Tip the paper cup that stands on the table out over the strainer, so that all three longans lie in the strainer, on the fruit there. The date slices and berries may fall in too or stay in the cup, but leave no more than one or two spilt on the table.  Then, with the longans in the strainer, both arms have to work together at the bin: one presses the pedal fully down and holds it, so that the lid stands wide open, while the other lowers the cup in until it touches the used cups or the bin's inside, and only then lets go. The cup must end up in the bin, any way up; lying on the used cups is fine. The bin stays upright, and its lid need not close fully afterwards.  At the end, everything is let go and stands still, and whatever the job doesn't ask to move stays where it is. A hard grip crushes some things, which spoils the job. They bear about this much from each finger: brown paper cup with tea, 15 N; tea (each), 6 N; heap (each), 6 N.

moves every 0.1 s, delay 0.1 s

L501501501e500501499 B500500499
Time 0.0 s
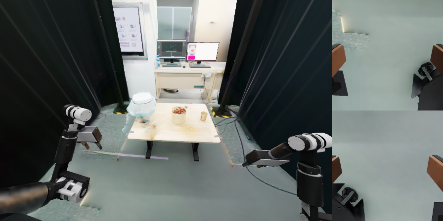C536 R620661334497597523600504495074e642655271 L386653359500600503600500497074e380643303 E500536

L505506505502500500500e502503497
L510512509504501501500e503507493
L515518512505502501500e505510490
L520523516507502500500e506512486
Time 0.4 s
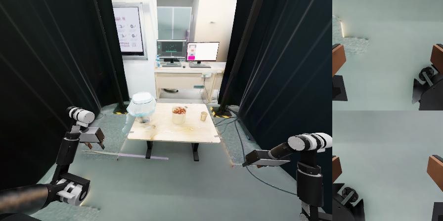C536 R620661334497597523600504495074e642655271 L390658363499600508600501495074e382645300 E500536

L525527518509503501500e508515483
L530530519510504501500e509516480
L536531519511505500500e510517478
L541531518512507500500e511517476
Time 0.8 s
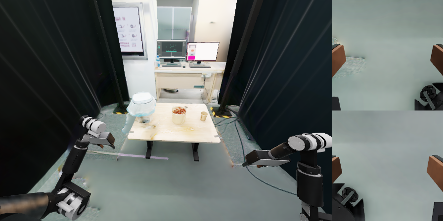C536 R620661334497597523600504495074e642655271 L403670372500597525599503490074e385651292 E500536

L547531516513508499500e512518473
L553529513514509499500e513518471
L559525509515510498500e513517469
L564521504515511496500e513516468
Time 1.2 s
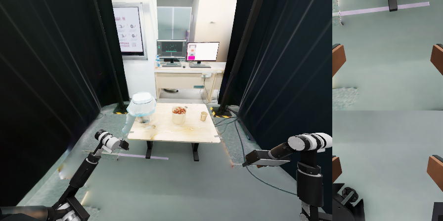C536 R620661334497597523600504495074e642655271 L427681379507589546597504477074e390659280 E500536

L568517498515512495500e513515467
L571511492515513495500e514513467
L572505486514513494500e514511467
L573500481514513492500e513510468
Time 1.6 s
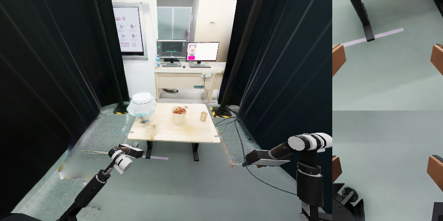C536 R620661334497597523600504495074e642655271 L457685377525574562592503460074e395664267 E500536

L572495476514513492500e512508468
L567491472512512492500e512506470
L561488470511511492500e511505473
L555486470510510492500e509504476
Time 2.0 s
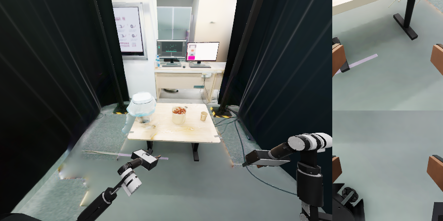C536 R620661334497597523600504495074e642655271 L487680366546556569583502444074e400667255 E500536

L546486472508509493500e508502480
L536487476506507494500e507502484
L526490482504505496500e505501488
L514494489502503498500e503500493
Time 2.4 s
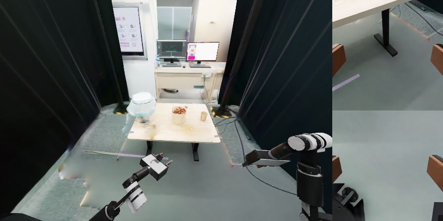C536 R620661334497597523600504495074e642655271 L503674356558545568576500435074e403668248 E500536

L505497496e500500497
hold
hold
hold
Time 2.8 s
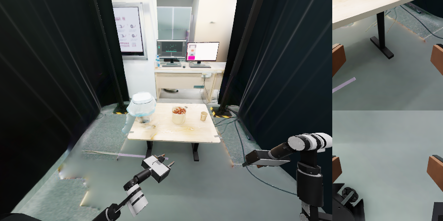C536 R620661334497597523600504495074e642655270 L504674354559544568576500435074e403668247 E500536

hold
R500501501500499500500e501500499
R500504505501496502500e502501494
R501508509503493504500e505503488
R502512512505490505500e507504482
R502514515506488506500e509505478
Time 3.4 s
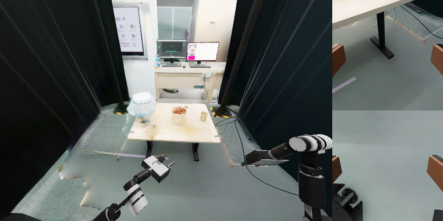C536 R620664338490596528599509506074e644656266 L504674354559544568576500435074e403668247 E500536

R504515518508487508500e511504475
R508514519510487509500e512504470
R513513520512488508500e513503468
R518510521515491508500e514502466
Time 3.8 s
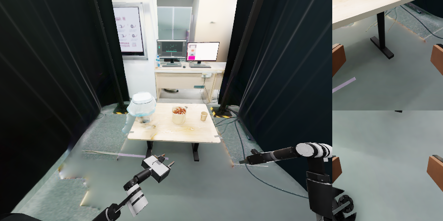C536 R623669347472588539594518528074e649658254 L504674355559544568576500435074e403668247 E500536

R525507520517493507500e514500464
R533504519517496505500e514498465
R540501518517499503500e514497467
R547499516517502502500e513495467
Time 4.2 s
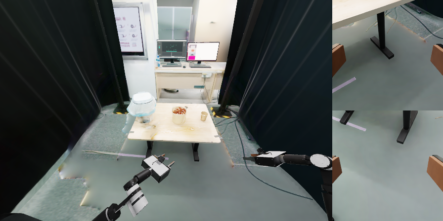C536 R636670357463571559591515539074e654657240 L504674355559544568576500435074e403668247 E500536

R551498512516504500500e512495469
R552497508515505498500e511494472
R550496505513506498500e510494476
R544497503509506498500e508494482
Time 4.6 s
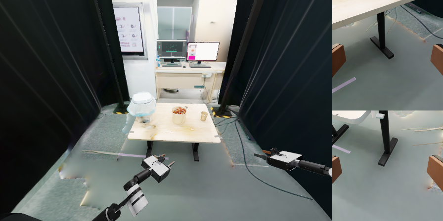C536 R658668361469556577594505535074e658655229 L504674355559544568576500435074e403668247 E500536

R534498501506505497500e506496487
R520498500504503498500e503497492
R507499499e501499496
hold
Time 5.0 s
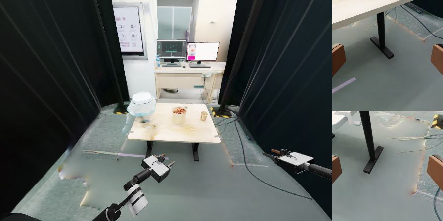C536 R667667361474552581595500530074e660654225 L504674355559544568576500435074e403668247 E500536

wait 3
B505502501
B509505502
B513507503
B517509503
B518510503
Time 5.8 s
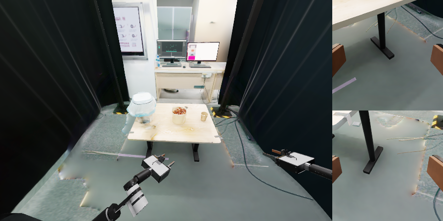C536 R667667362474552581595500530074e660654225 L503674356559544568576500435074e403668248 E500536

B519510503
B519510504
B518510504
B518510504
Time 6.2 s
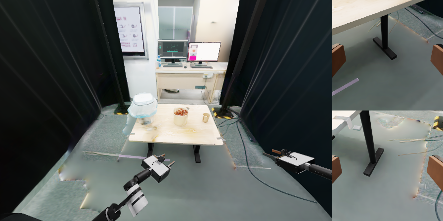C536 R667667366475552582596500529074e657653229 L503674362560544567575500433074e401668256 E500536

B518511504
B518511504
B519511503
B519510503
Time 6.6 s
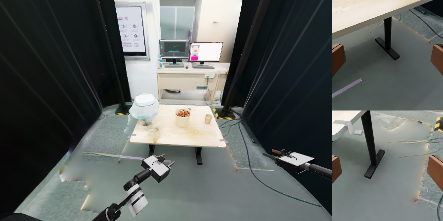C536 R663669359474552582595500530074e655656222 L500676353559544567575500434074e398670246 E500536

B519510504
B519510504
B518510504
B518511504
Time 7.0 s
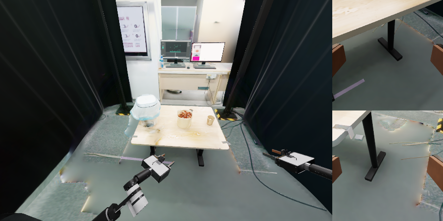C536 R666667361475552582596500529074e657654224 L502674355559544567575500434074e401668248 E500536

B518511504
B518511504
B519510504
B519510504
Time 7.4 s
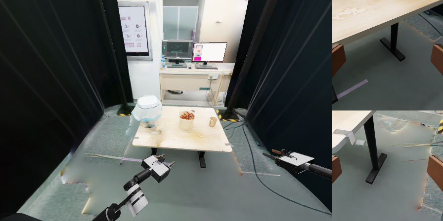C534 R668666365474552581595500531074e661653228 L504674358558544568576500435074e404668249 E500536

B519510504
B519510504
B518510504
B518510504
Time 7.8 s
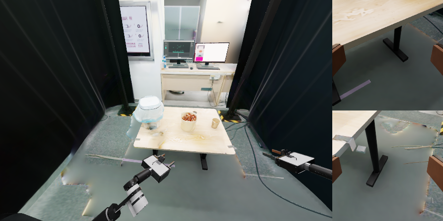C535 R665667367472552581595500532074e660654230 L502674357557544569577500436074e403668247 E500536

B518510503
B518511503
B519511504
B519511504
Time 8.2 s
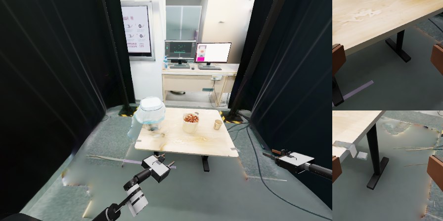C535 R666666361474552582595500530074e659653225 L503674355559544568575500434074e402668248 E500536

B519510504
B519510504
B518510504
B518510504
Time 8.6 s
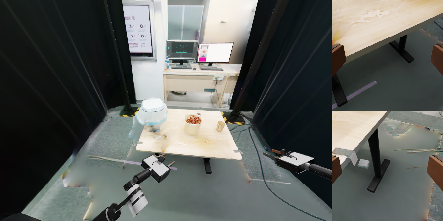C535 R665664363474552582595500530074e657651226 L502672357559544568575500434074e401666250 E500536

B518510504
B518510504
B519511504
B519511503
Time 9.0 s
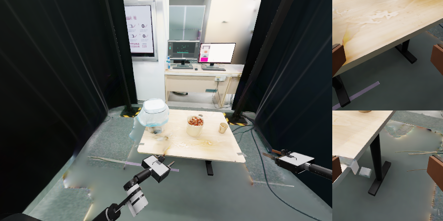C536 R662664361474552581595500530074e655651224 L499671354559544568576500435074e398665246 E500536

B519511503
B519510504
B518510504
B518510504
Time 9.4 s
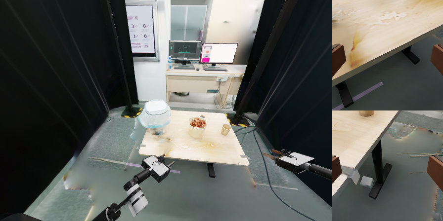C536 R667668360475552582596500530074e659655223 L503675355559544567575500434074e402669247 E500536

B518510504
B518510504
B519510504
B519510504
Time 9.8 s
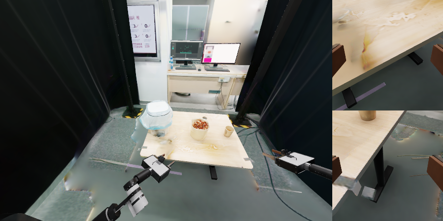C535 R666665363474552582595500530074e658652226 L502672357559544568575500434074e401666249 E500536

B519511504
B519511504
B518511504
B518510504
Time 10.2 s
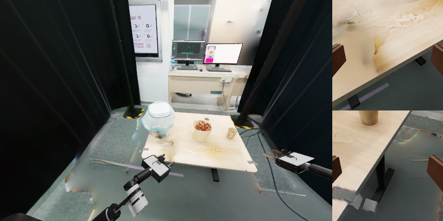C536 R666669361474552582595500530074e659656224 L503676355559544568575500434074e402670247 E500536

B518510504
B518510504
B519510504
B519510504
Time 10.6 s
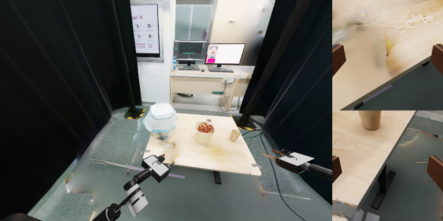C536 R664667359474552581595500530074e657654223 L500674353559544568576500435074e400668245 E500536

B519510504
B519510503
B518510503
B518511504
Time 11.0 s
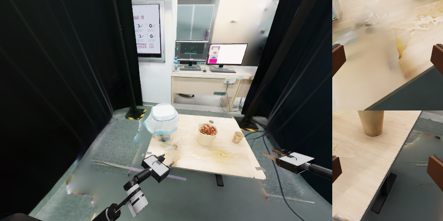C535 R665667363475552582596500530074e657654226 L501674358559544567575500434074e400668251 E500536

B518511504
B518511504
B519510504
B519510504
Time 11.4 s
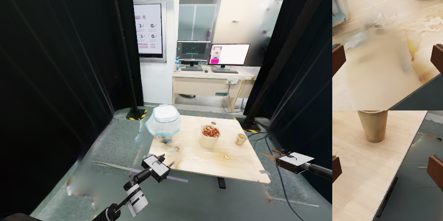C535 R666667362474552581595500530074e659654225 L502674356559544568576500435074e402668248 E500536

B519510504
B519510504
B519510504
B518510503
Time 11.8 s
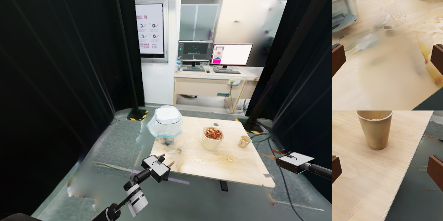C536 R666667364473552581595500531074e660654227 L503674357558544568576500435074e403668248 E500536

B518510504
B518510504
B518510504
B519510504
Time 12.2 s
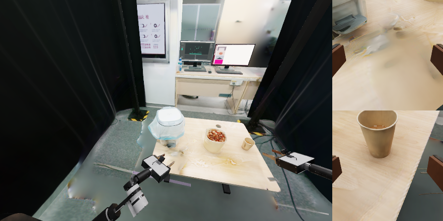C537 R662671364473552581595500531074e656658227 L499678357558544568576500435074e399673248 E500536

B519510504
B519511504
B519511504
B518511504
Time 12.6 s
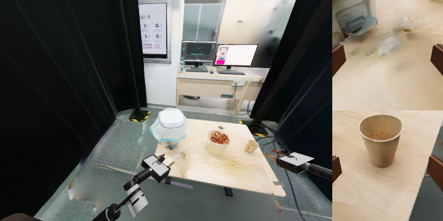C536 R667666364474552581595500531074e660653227 L503673357558544568576500435074e403667249 E500536

B518510504
B514508503
B510505501
B506503501
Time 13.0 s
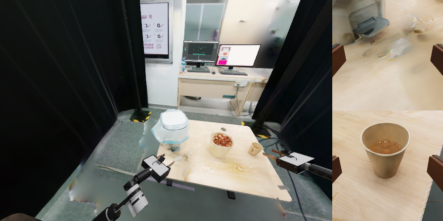C536 R668666362474552582595500530074e660653225 L504673356559544568576500434074e403667248 E500536

hold
hold
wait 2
R501504504500499500500e498501504
R500514513501496501500e493505515
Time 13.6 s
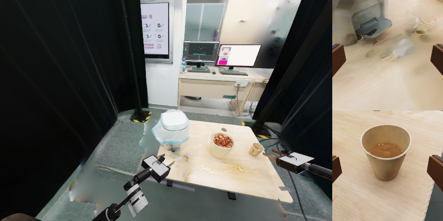C536 R668669362474552581595500531074e659656227 L504675356559544568575500434074e403669248 E500536

R497524523503493502500e488508527
R492528530505492503500e484508535
R487527531506492503500e484507537
R485521528505492503500e486504533
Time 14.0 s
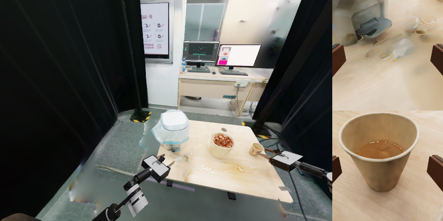C536 R665680374463546581591500542074e655658238 L504675356559544568576500434074e403669248 E500536

R489513518503495502500e491502523
R495503508e496501509
R498501502
R500500500
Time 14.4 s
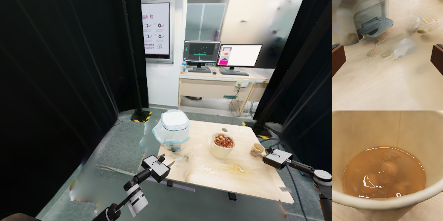C536 R662683378459543580589500546074e652659245 L504675356559544568576500435074e403669248 E500536

hold
hold
R500500500500500500495
R500500500500500500495
R500500500500500500495
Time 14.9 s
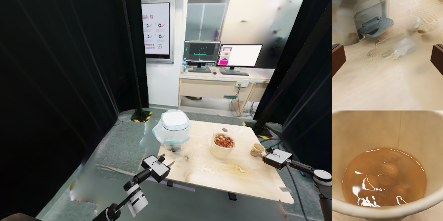C536 R662683378459543580589500546071e652659245 L504675356559544568575500434074e403669248 E500536

R500500500500500500495
R500500500500500500495
R500500500500500500495
R500500500500500500495
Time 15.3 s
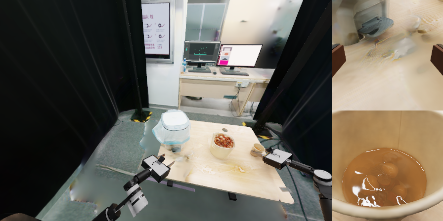C536 R662683378459543580589500546064e652659245 L504675356559544568575500434074e403669248 E500536

R500500500500500500495
hold
hold
hold
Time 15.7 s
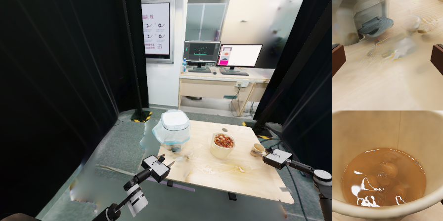C536 R662683378459543580589500546063e653658245 L504675356559544568575500434074e403669248 E500536

R500500500500500500507
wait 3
R498496503500500498500e502499500
R493486509500500492500e506497501
R486473515501500485500e512495501
R476459519503500481500e517492501
R464448519507500479500e521490501
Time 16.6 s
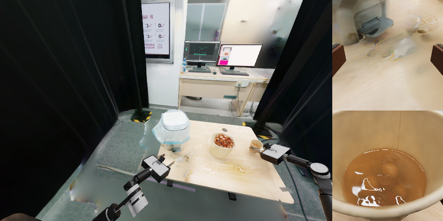C536 R656673384468549581588483545063e657657245 L504675356559544568575500434074e403669248 E500536

R453442514511499479500e522489500
R444441505514497482500e521489499
R442446497515496487500e519489499
R449459492512496491500e515491499
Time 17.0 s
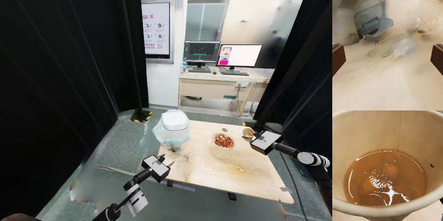C536 R634648388478539589578452540063e664653245 L504675356559544568575500434074e403669248 E500536

R468476492507497495500e509495500
R488491496503498498500e503498499
R498498499
hold
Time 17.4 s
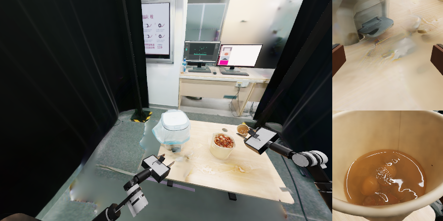C536 R626642386477535591574446540063e667651244 L504675356559544568575500434074e403669248 E500536

hold
hold
R495501502502498494500 L503502505501500499460
R490501504505495488500 L506504509501500499460
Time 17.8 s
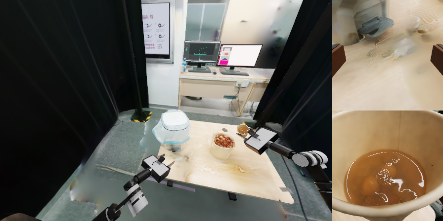C536 R625642386477535591572443540063e668651245 L504675356559543568575500434054e403669248 E500536

R488501504506494486500 L506504511500500500460
R489501504505495486500 L507503511500500500461
R488501504505495486500 L507503511501500499475
R488500504505495485500 L507503511e499498514
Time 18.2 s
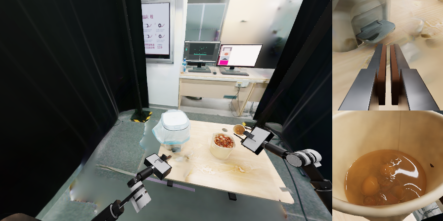C536 R620643388477532592554426540063e669649247 L507677361560542568575500434000e405668252 E500536

R489501503505495485500 L507504511e498498516
R490500503506495486500 L507503511501501500500
R490501503506495486500 L507503511
R491501503505495485500 L506503511
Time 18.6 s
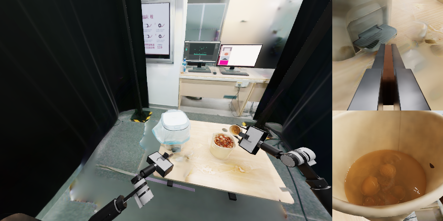C536 R616643390477530593533413536063e671648249 L510679365560542568575500434000e406667257 E500536

R492500502505495485500 L506503510500501499500
R492499502506495486500 L506503510
R493500502506496486500 L505503509
R493500501505496485500 L505502508
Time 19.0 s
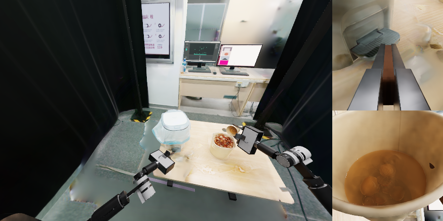C536 R613643391477528593510405531063e673646251 L513680369561541568574500433000e407666261 E500536

R493499501505495485500 L505502507e497498511
R494499501506495485500 L504501506501500499500e496498512
R495500500504497488500 L503501506
R495500500502498491500 L503502506
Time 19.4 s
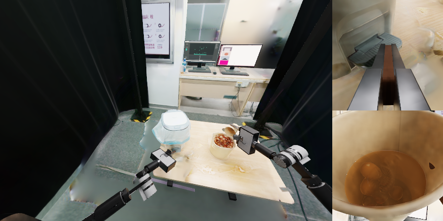C536 R610643391477526594488404524063e674645253 L515681372562540568574500433000e407665265 E500536

R495499500502498492500 L503501505
R496499500503497492500 L503501505
R496499500503497491500 L503501505
R497499500502498491500 L503500504e497498509
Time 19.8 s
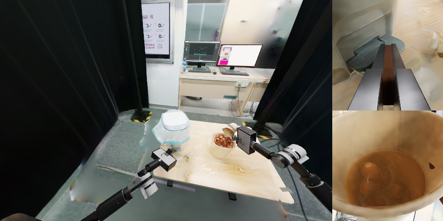C536 R608643391476526594475405520063e675643254 L516681374562540568574500433000e408665267 E500536

R497498499502498492500 L502500503e496498509
R497498499502497492500 L502501504
R497499500503497490500 L502501503
R498499500503497489500e501499502 L502500503
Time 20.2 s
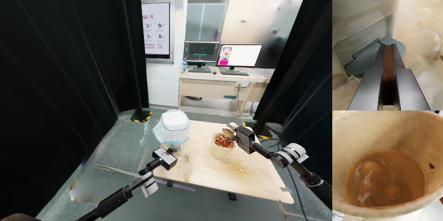C536 R607642391476526594461409516063e677642256 L517681375562540568574500433000e408664269 E500536

R497499499503497489500 L501500503
R498499499503497490500 L501500502
R498500499503497489500 L501500502
R498499500504497488500 L501500502e497498507
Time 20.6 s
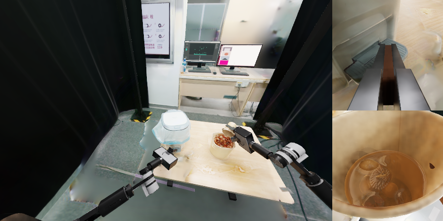C536 R606642390477526594446416510063e678640257 L518681376562540568574500433000e408664270 E500536

R497499500504496487500 L501500502e497498507
R498499499503496487500 L501500502
R498499499503497487500 L502500502
R498499500504497487500 L501500502
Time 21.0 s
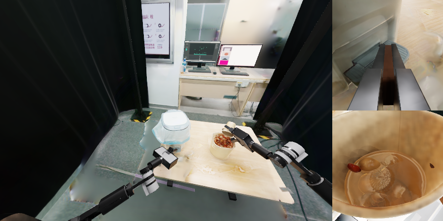C536 R605642390477526594430429503063e680638259 L518682377562540568574500433000e408663272 E500536

R498499500504496488500 L501500502
R498499500503496488500 L501500502
R498499499503497488500 L501500502
R498499499503497489500 L501500502
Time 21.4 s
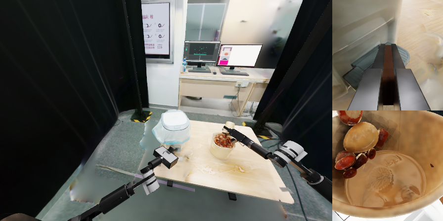C536 R604642390477526594418443496063e682635261 L519682378562540568574500433000e409663272 E500536

R498499500503497489500 L502500502
R498499500503497489500e500500501 L502500502
R499499500502498494500e498502499 Le497499505
Le496499505
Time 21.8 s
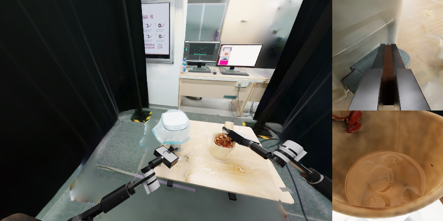C536 R604641390476526594411455490063e682634262 L520681379562540568574499433000e409662273 E500536

hold
hold
hold
hold
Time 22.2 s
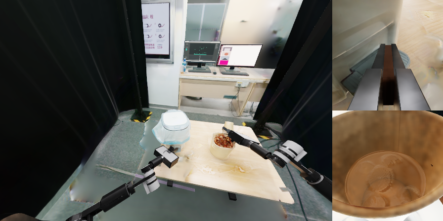C536 R604641390476526594411455490063e682635262 L520681379562540568574500433000e408662274 E500536

hold
hold
hold
R500494500498502504500 L500502500
R500489500497503507500 L500505500
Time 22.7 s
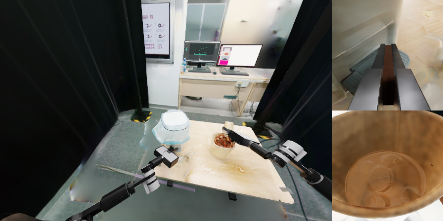C536 R604641390477527594412453492063e682635262 L520682379562540568574500433000e408662274 E500536

R498486500497502508500 L500505500
R498486500496502508500 L499504500e497500502
R497486501497503507500 L500504500e497500502
R495487501497503507500e490507507 L500504500
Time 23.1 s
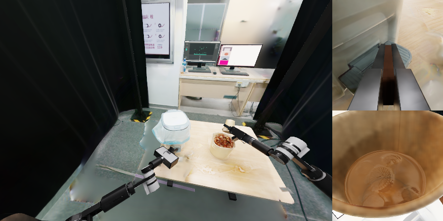C536 R603635390478529593418443498063e681635265 L520683379562540568574500433000e408662274 E500536

R494488501496503508500 L500504499
R494488501496503508500 L499504499
R493487502497502508500 L499504500
R493488502497502508500 L500504500
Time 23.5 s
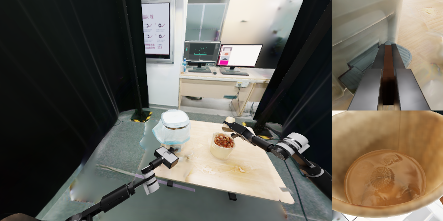C536 R601630390478531592425434505063e677637268 L520684379562539568574500433000e408662274 E500536

R494489501497503508500 L500504500
R494490501497503508500 L499504500
R494491501497502508500 L499504499
R495491501497502507500e486508507 L500503499
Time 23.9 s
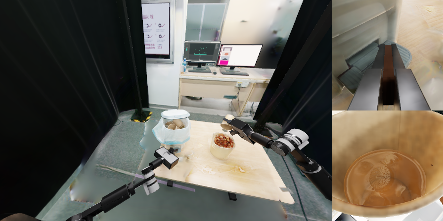C536 R599626391478533592434426511063e673639272 L520685379562539568574500433000e408662273 E500536

R496493501496503507500e485508507 L500504500
R495494501496503508500 L499504500
R496493501497503508500 L499503500
R497494501497503508500 L500503500
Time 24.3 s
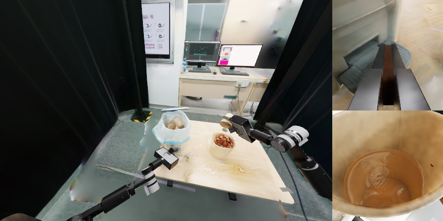C536 R597624391478536591443420518063e668641275 L520686379562539568574500433000e409662273 E500536

R497495501496502508500 L500504499
R497495501496502508500 L499504499
R497495501497503508500 L499504500e496499503
R497495500497503507500 L500504500e497499504
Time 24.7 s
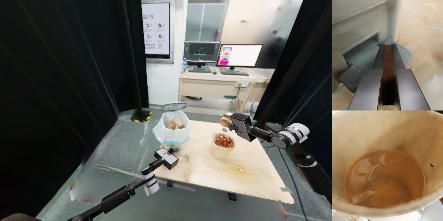C536 R596622392477538590454414524063e665642278 L520687379562539568574500433000e408662273 E500536

R497496500496503507500 L500502500
R498496501496503508500e487506504
R498496501497503508500e488506502
R498497500497503508500
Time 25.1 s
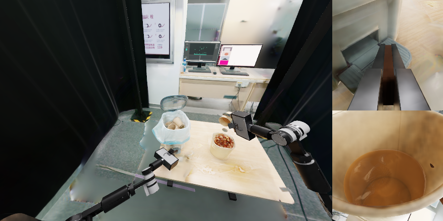C536 R595620392477540589465411531063e660643280 L520688379562540568574500433000e408662274 E500536

R498498500496502508500
R498498500496502508500
R499497500497503508500
R499497501497503507500
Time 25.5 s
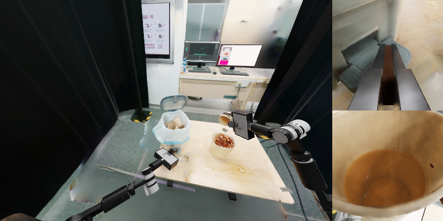C536 R595619392475541588477410536063e657644281 L520688379562540568574500433000e408662274 E500536

R498498501496503507500
R498498500496503508500
R498498500497503508500
R499498500497503508500
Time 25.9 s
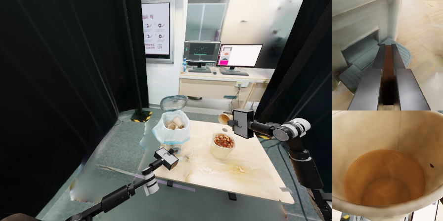C536 R594618392475543586489410542063e654645283 L520688379562540568574500433000e408662274 E500536

R499498500496502508500
R498498500496502508500
R498497501497503507500
R499498501497503507500
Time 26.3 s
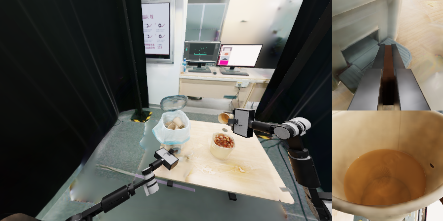C536 R593618392473545585501412547063e651646284 L520688379562540568574500433000e408662274 E500536

R499498500496503508500
R498498500496503508500
R499498500498501504500
hold
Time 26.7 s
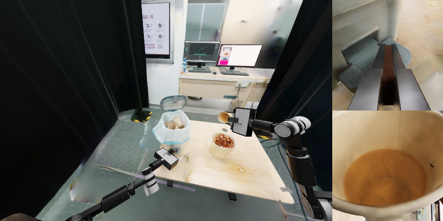C536 R593617392471546584511415551063e649646285 L520688379562540568574500433000e408662274 E500536

hold
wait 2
R493501504500500501500e492501504
R472506515497501503500e473501515
R444510525494500504500e450498530
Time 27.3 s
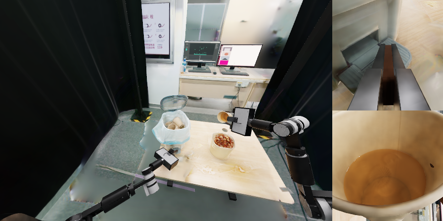C536 R589619395471547583514416552063e641646289 L520688379562540568574500433000e408662274 E500536

R416509528493498503500e430493537
R394506524493497501500e416486538
R381500514494497499500e410478534
R381494502496496496500e412473526
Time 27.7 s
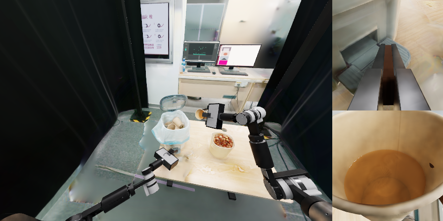C536 R547622406469555577514422561063e612641303 L520688379562540568574500433000e408662274 E500536

R392489492498495494500e421471517
R416489488500496494500e439475509
R449492490500498496500e463484503
R480496495e486493501
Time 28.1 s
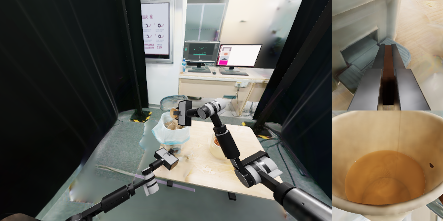C536 R512619403469559575504423563063e587632309 L520688379562540568574500433000e408662274 E500536

R496498499
hold
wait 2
R499505504499500500500 L499501500
R498510507498500499500 L499502500
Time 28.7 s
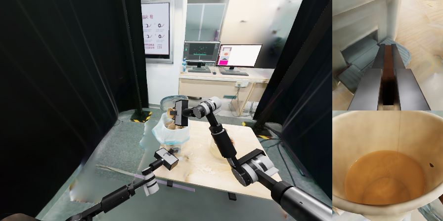C536 R511619404470560574504423564063e584630310 L520688379562540568574500433000e408662274 E500536

R498510507497500498500
R498509507497500498500
R498508506497500499500
R499508506
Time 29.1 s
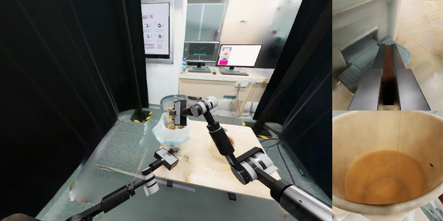C536 R511624407471564571503426567063e583629311 L520688379562539568574500433000e408662273 E500536

R499507505498500499500
R499507504
R498505505498499499500
R499506504
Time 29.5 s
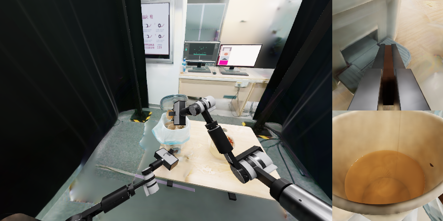C536 R510627409472566569501428569063e582627311 L520688379562539568574500433000e408662273 E500536

R499504504499500499500e494499498
R499504503e493498498
R498504502498500500500
R499504503
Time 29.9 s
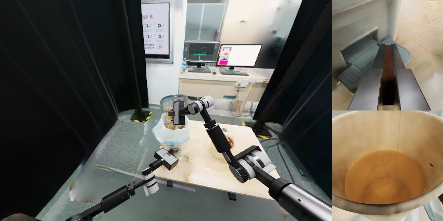C536 R510629410472568568501429571063e581627312 L520688379562539568574500433000e408662273 E500536

R499503503
R500503502499500499500
R500503502
R499502502
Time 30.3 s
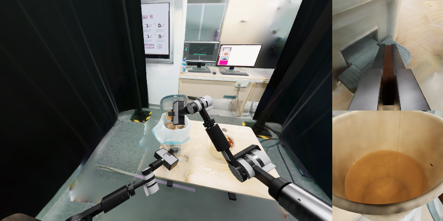C536 R510630411473569567501430572063e580626312 L520688379562539568574500433000e408662273 E500536

R499503501
R500503501499500500500
R500502501
R499501501
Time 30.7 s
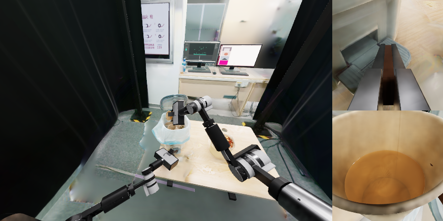C536 R510631412473570567501431572063e580626312 L520688379562539568574500433000e408662273 E500536

R499502501
R500502501
R500502501
R500502501
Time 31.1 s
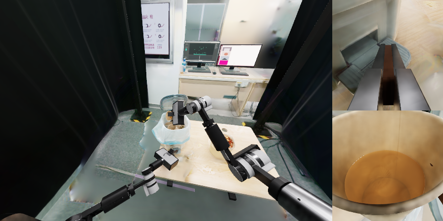C536 R509632412473569567501431572063e580625312 L520688379562539568574500433000e408662273 E500536

hold
R500501500
R500502500
R500503500
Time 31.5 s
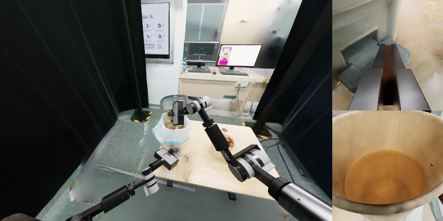C536 R509632412473569567501431572063e580626312 L520688379562539568574500433000e408662273 E500536

R500503500
R500503501
R500503501
hold
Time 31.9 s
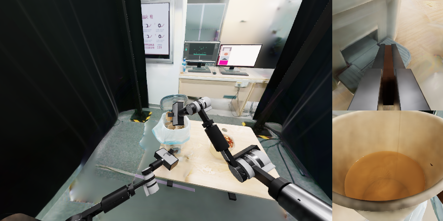C536 R509633413473569567501431572063e580626312 L520688379562539568574500433000e408662273 E500536

hold
hold
hold
R500500500500500500514
R500500500500500500511
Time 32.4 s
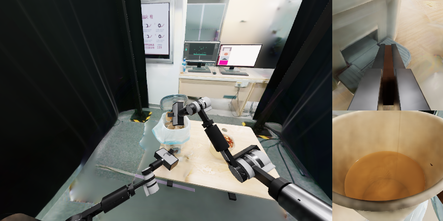C536 R509633413473569567501431572069e580626312 L520688379562539568574500433000e408662273 E500536

R500500500500500500505
hold
hold
hold
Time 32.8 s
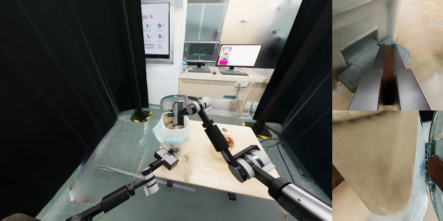C536 R509633413473569567501431572074e580626312 L520688379562539568574500433000e408662273 E500536

R501498498
R501495497
R502493496
R502492494
R503490493
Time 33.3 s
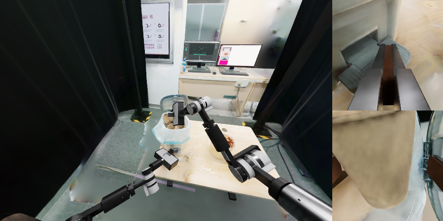C536 R510631411473570566500431572074e580626312 L520688379562539568574500433000e408662273 E500536

R503488493
R503488493
R503489493
R503489493
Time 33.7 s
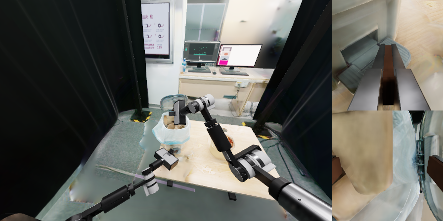C536 R511627407473570566500431572074e581626312 L520688379562539568574500433000e408662273 E500536

R503488493
R503488493
R503488493
R502493496
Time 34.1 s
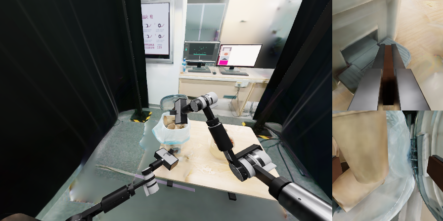C536 R512622404473570566500431572074e581625313 L520688379562539568574500433000e408662273 E500536

R500498499
hold
hold
R509498499498501502500e504501501
R532496496494506507500e514506500
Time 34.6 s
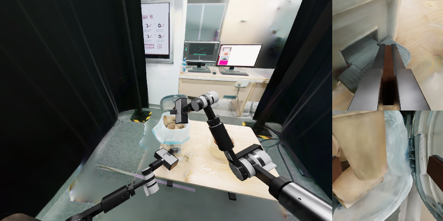C536 R514621404472570566502432573074e584626313 L520688379562539568574500433000e408662273 E500536

R562492491490512513500e527513499
R588489484488515517500e539518497
R606489475488518519500e547520494
R613490467489520518500e550520490
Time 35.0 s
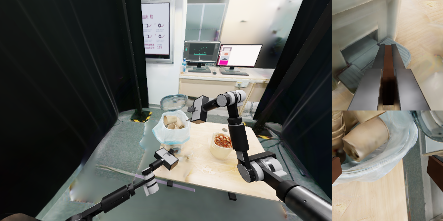C536 R549617395469574560533449580074e597631311 L520688379562539568574500433000e408662273 E500536

R610492460491520515500e550518489
R596495458494517511500e545514488
R574497463496514507500e536511489
R544499476498509504500e522506493
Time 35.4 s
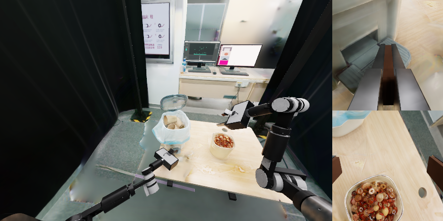C536 R589614377471575560560466572074e613637307 L520688379562539568574500433000e408662274 E500536

R516500491499503501500e508502497
R503500499
hold
hold
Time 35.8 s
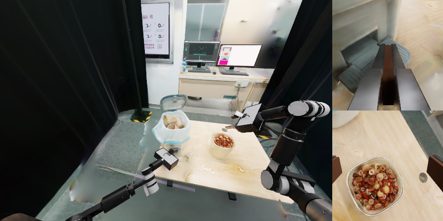C536 R593614375472575560563467571074e617638306 L520688379562539568574500433000e408662274 E500536

hold
L500495500
L500489500
L500486499
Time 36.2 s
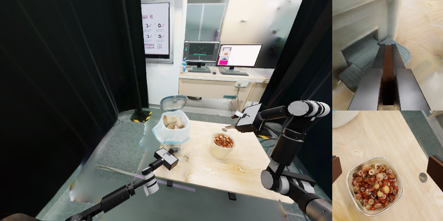C536 R593614375472575560563467571074e617638306 L519686378561540568574499433000e407662274 E500536

L500485499
L499488496
L497490492
L496493489
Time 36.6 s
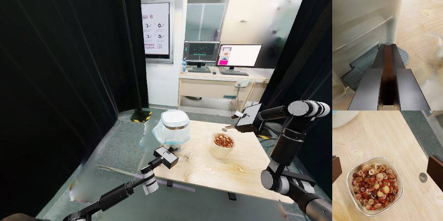C536 R593614375472575560563467571074e617638306 L519681377561540568574499433000e405662275 E500536

L496496488
L496498487
L496498487
L496497488e501506483
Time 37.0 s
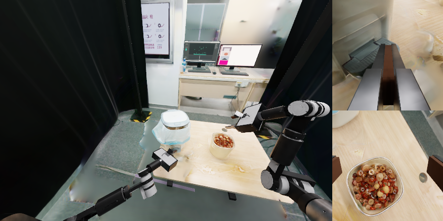C536 R593614375472575560563467571074e617638306 L517680371561540568574499433000e403664271 E500536

L496496488e502505482
L498498492
L498496494
L497492492
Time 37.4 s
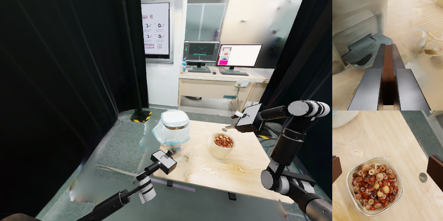C536 R593614375472575560563467571074e617638306 L515679368561540568574499433000e403666266 E500536

L497490490500501500540
L497490491500501500540e502503488
L497489492501501500540e506503486
L497489491500500500534
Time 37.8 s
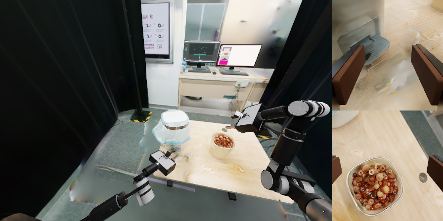C536 R593614375472575560563467571074e617638306 L514674364562540567574500432051e402666263 E500536

L497489492500500500523
L498489492500500500506
L498494495
L500498499e503501495
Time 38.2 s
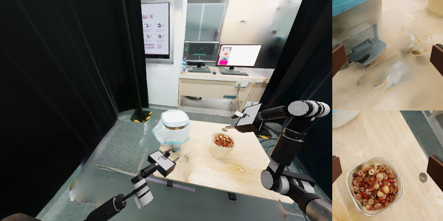C536 R593614375472575560563467571074e617638306 L513671361562540567574499433073e403667261 E500536

Le503501496
hold
hold
hold
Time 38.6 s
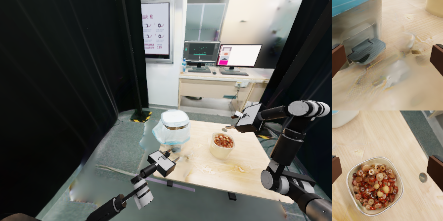C536 R593614375472575560562467571074e617638306 L513671361562541567574499433073e403667260 E500536

hold
hold
hold
hold
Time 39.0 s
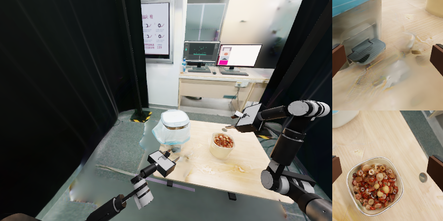C536 R593614375472575560562467571074e617638306 L513671361562541567574500432073e403667260 E500536

hold
hold
hold
hold
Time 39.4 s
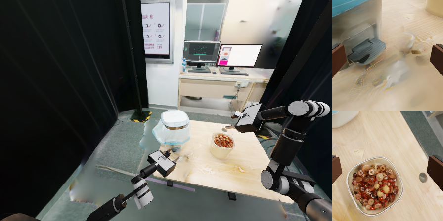C536 R593614375472575560562467571074e617638306 L513671361562541567574500432073e403667260 E500536

hold
hold
hold
hold
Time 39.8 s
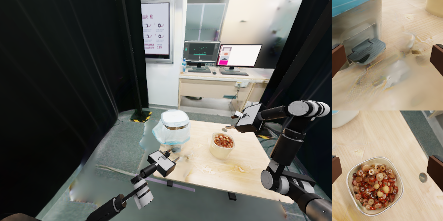C536 R593614375472575560562467571074e617638306 L513671361562541567574500432074e403667260 E500536

done
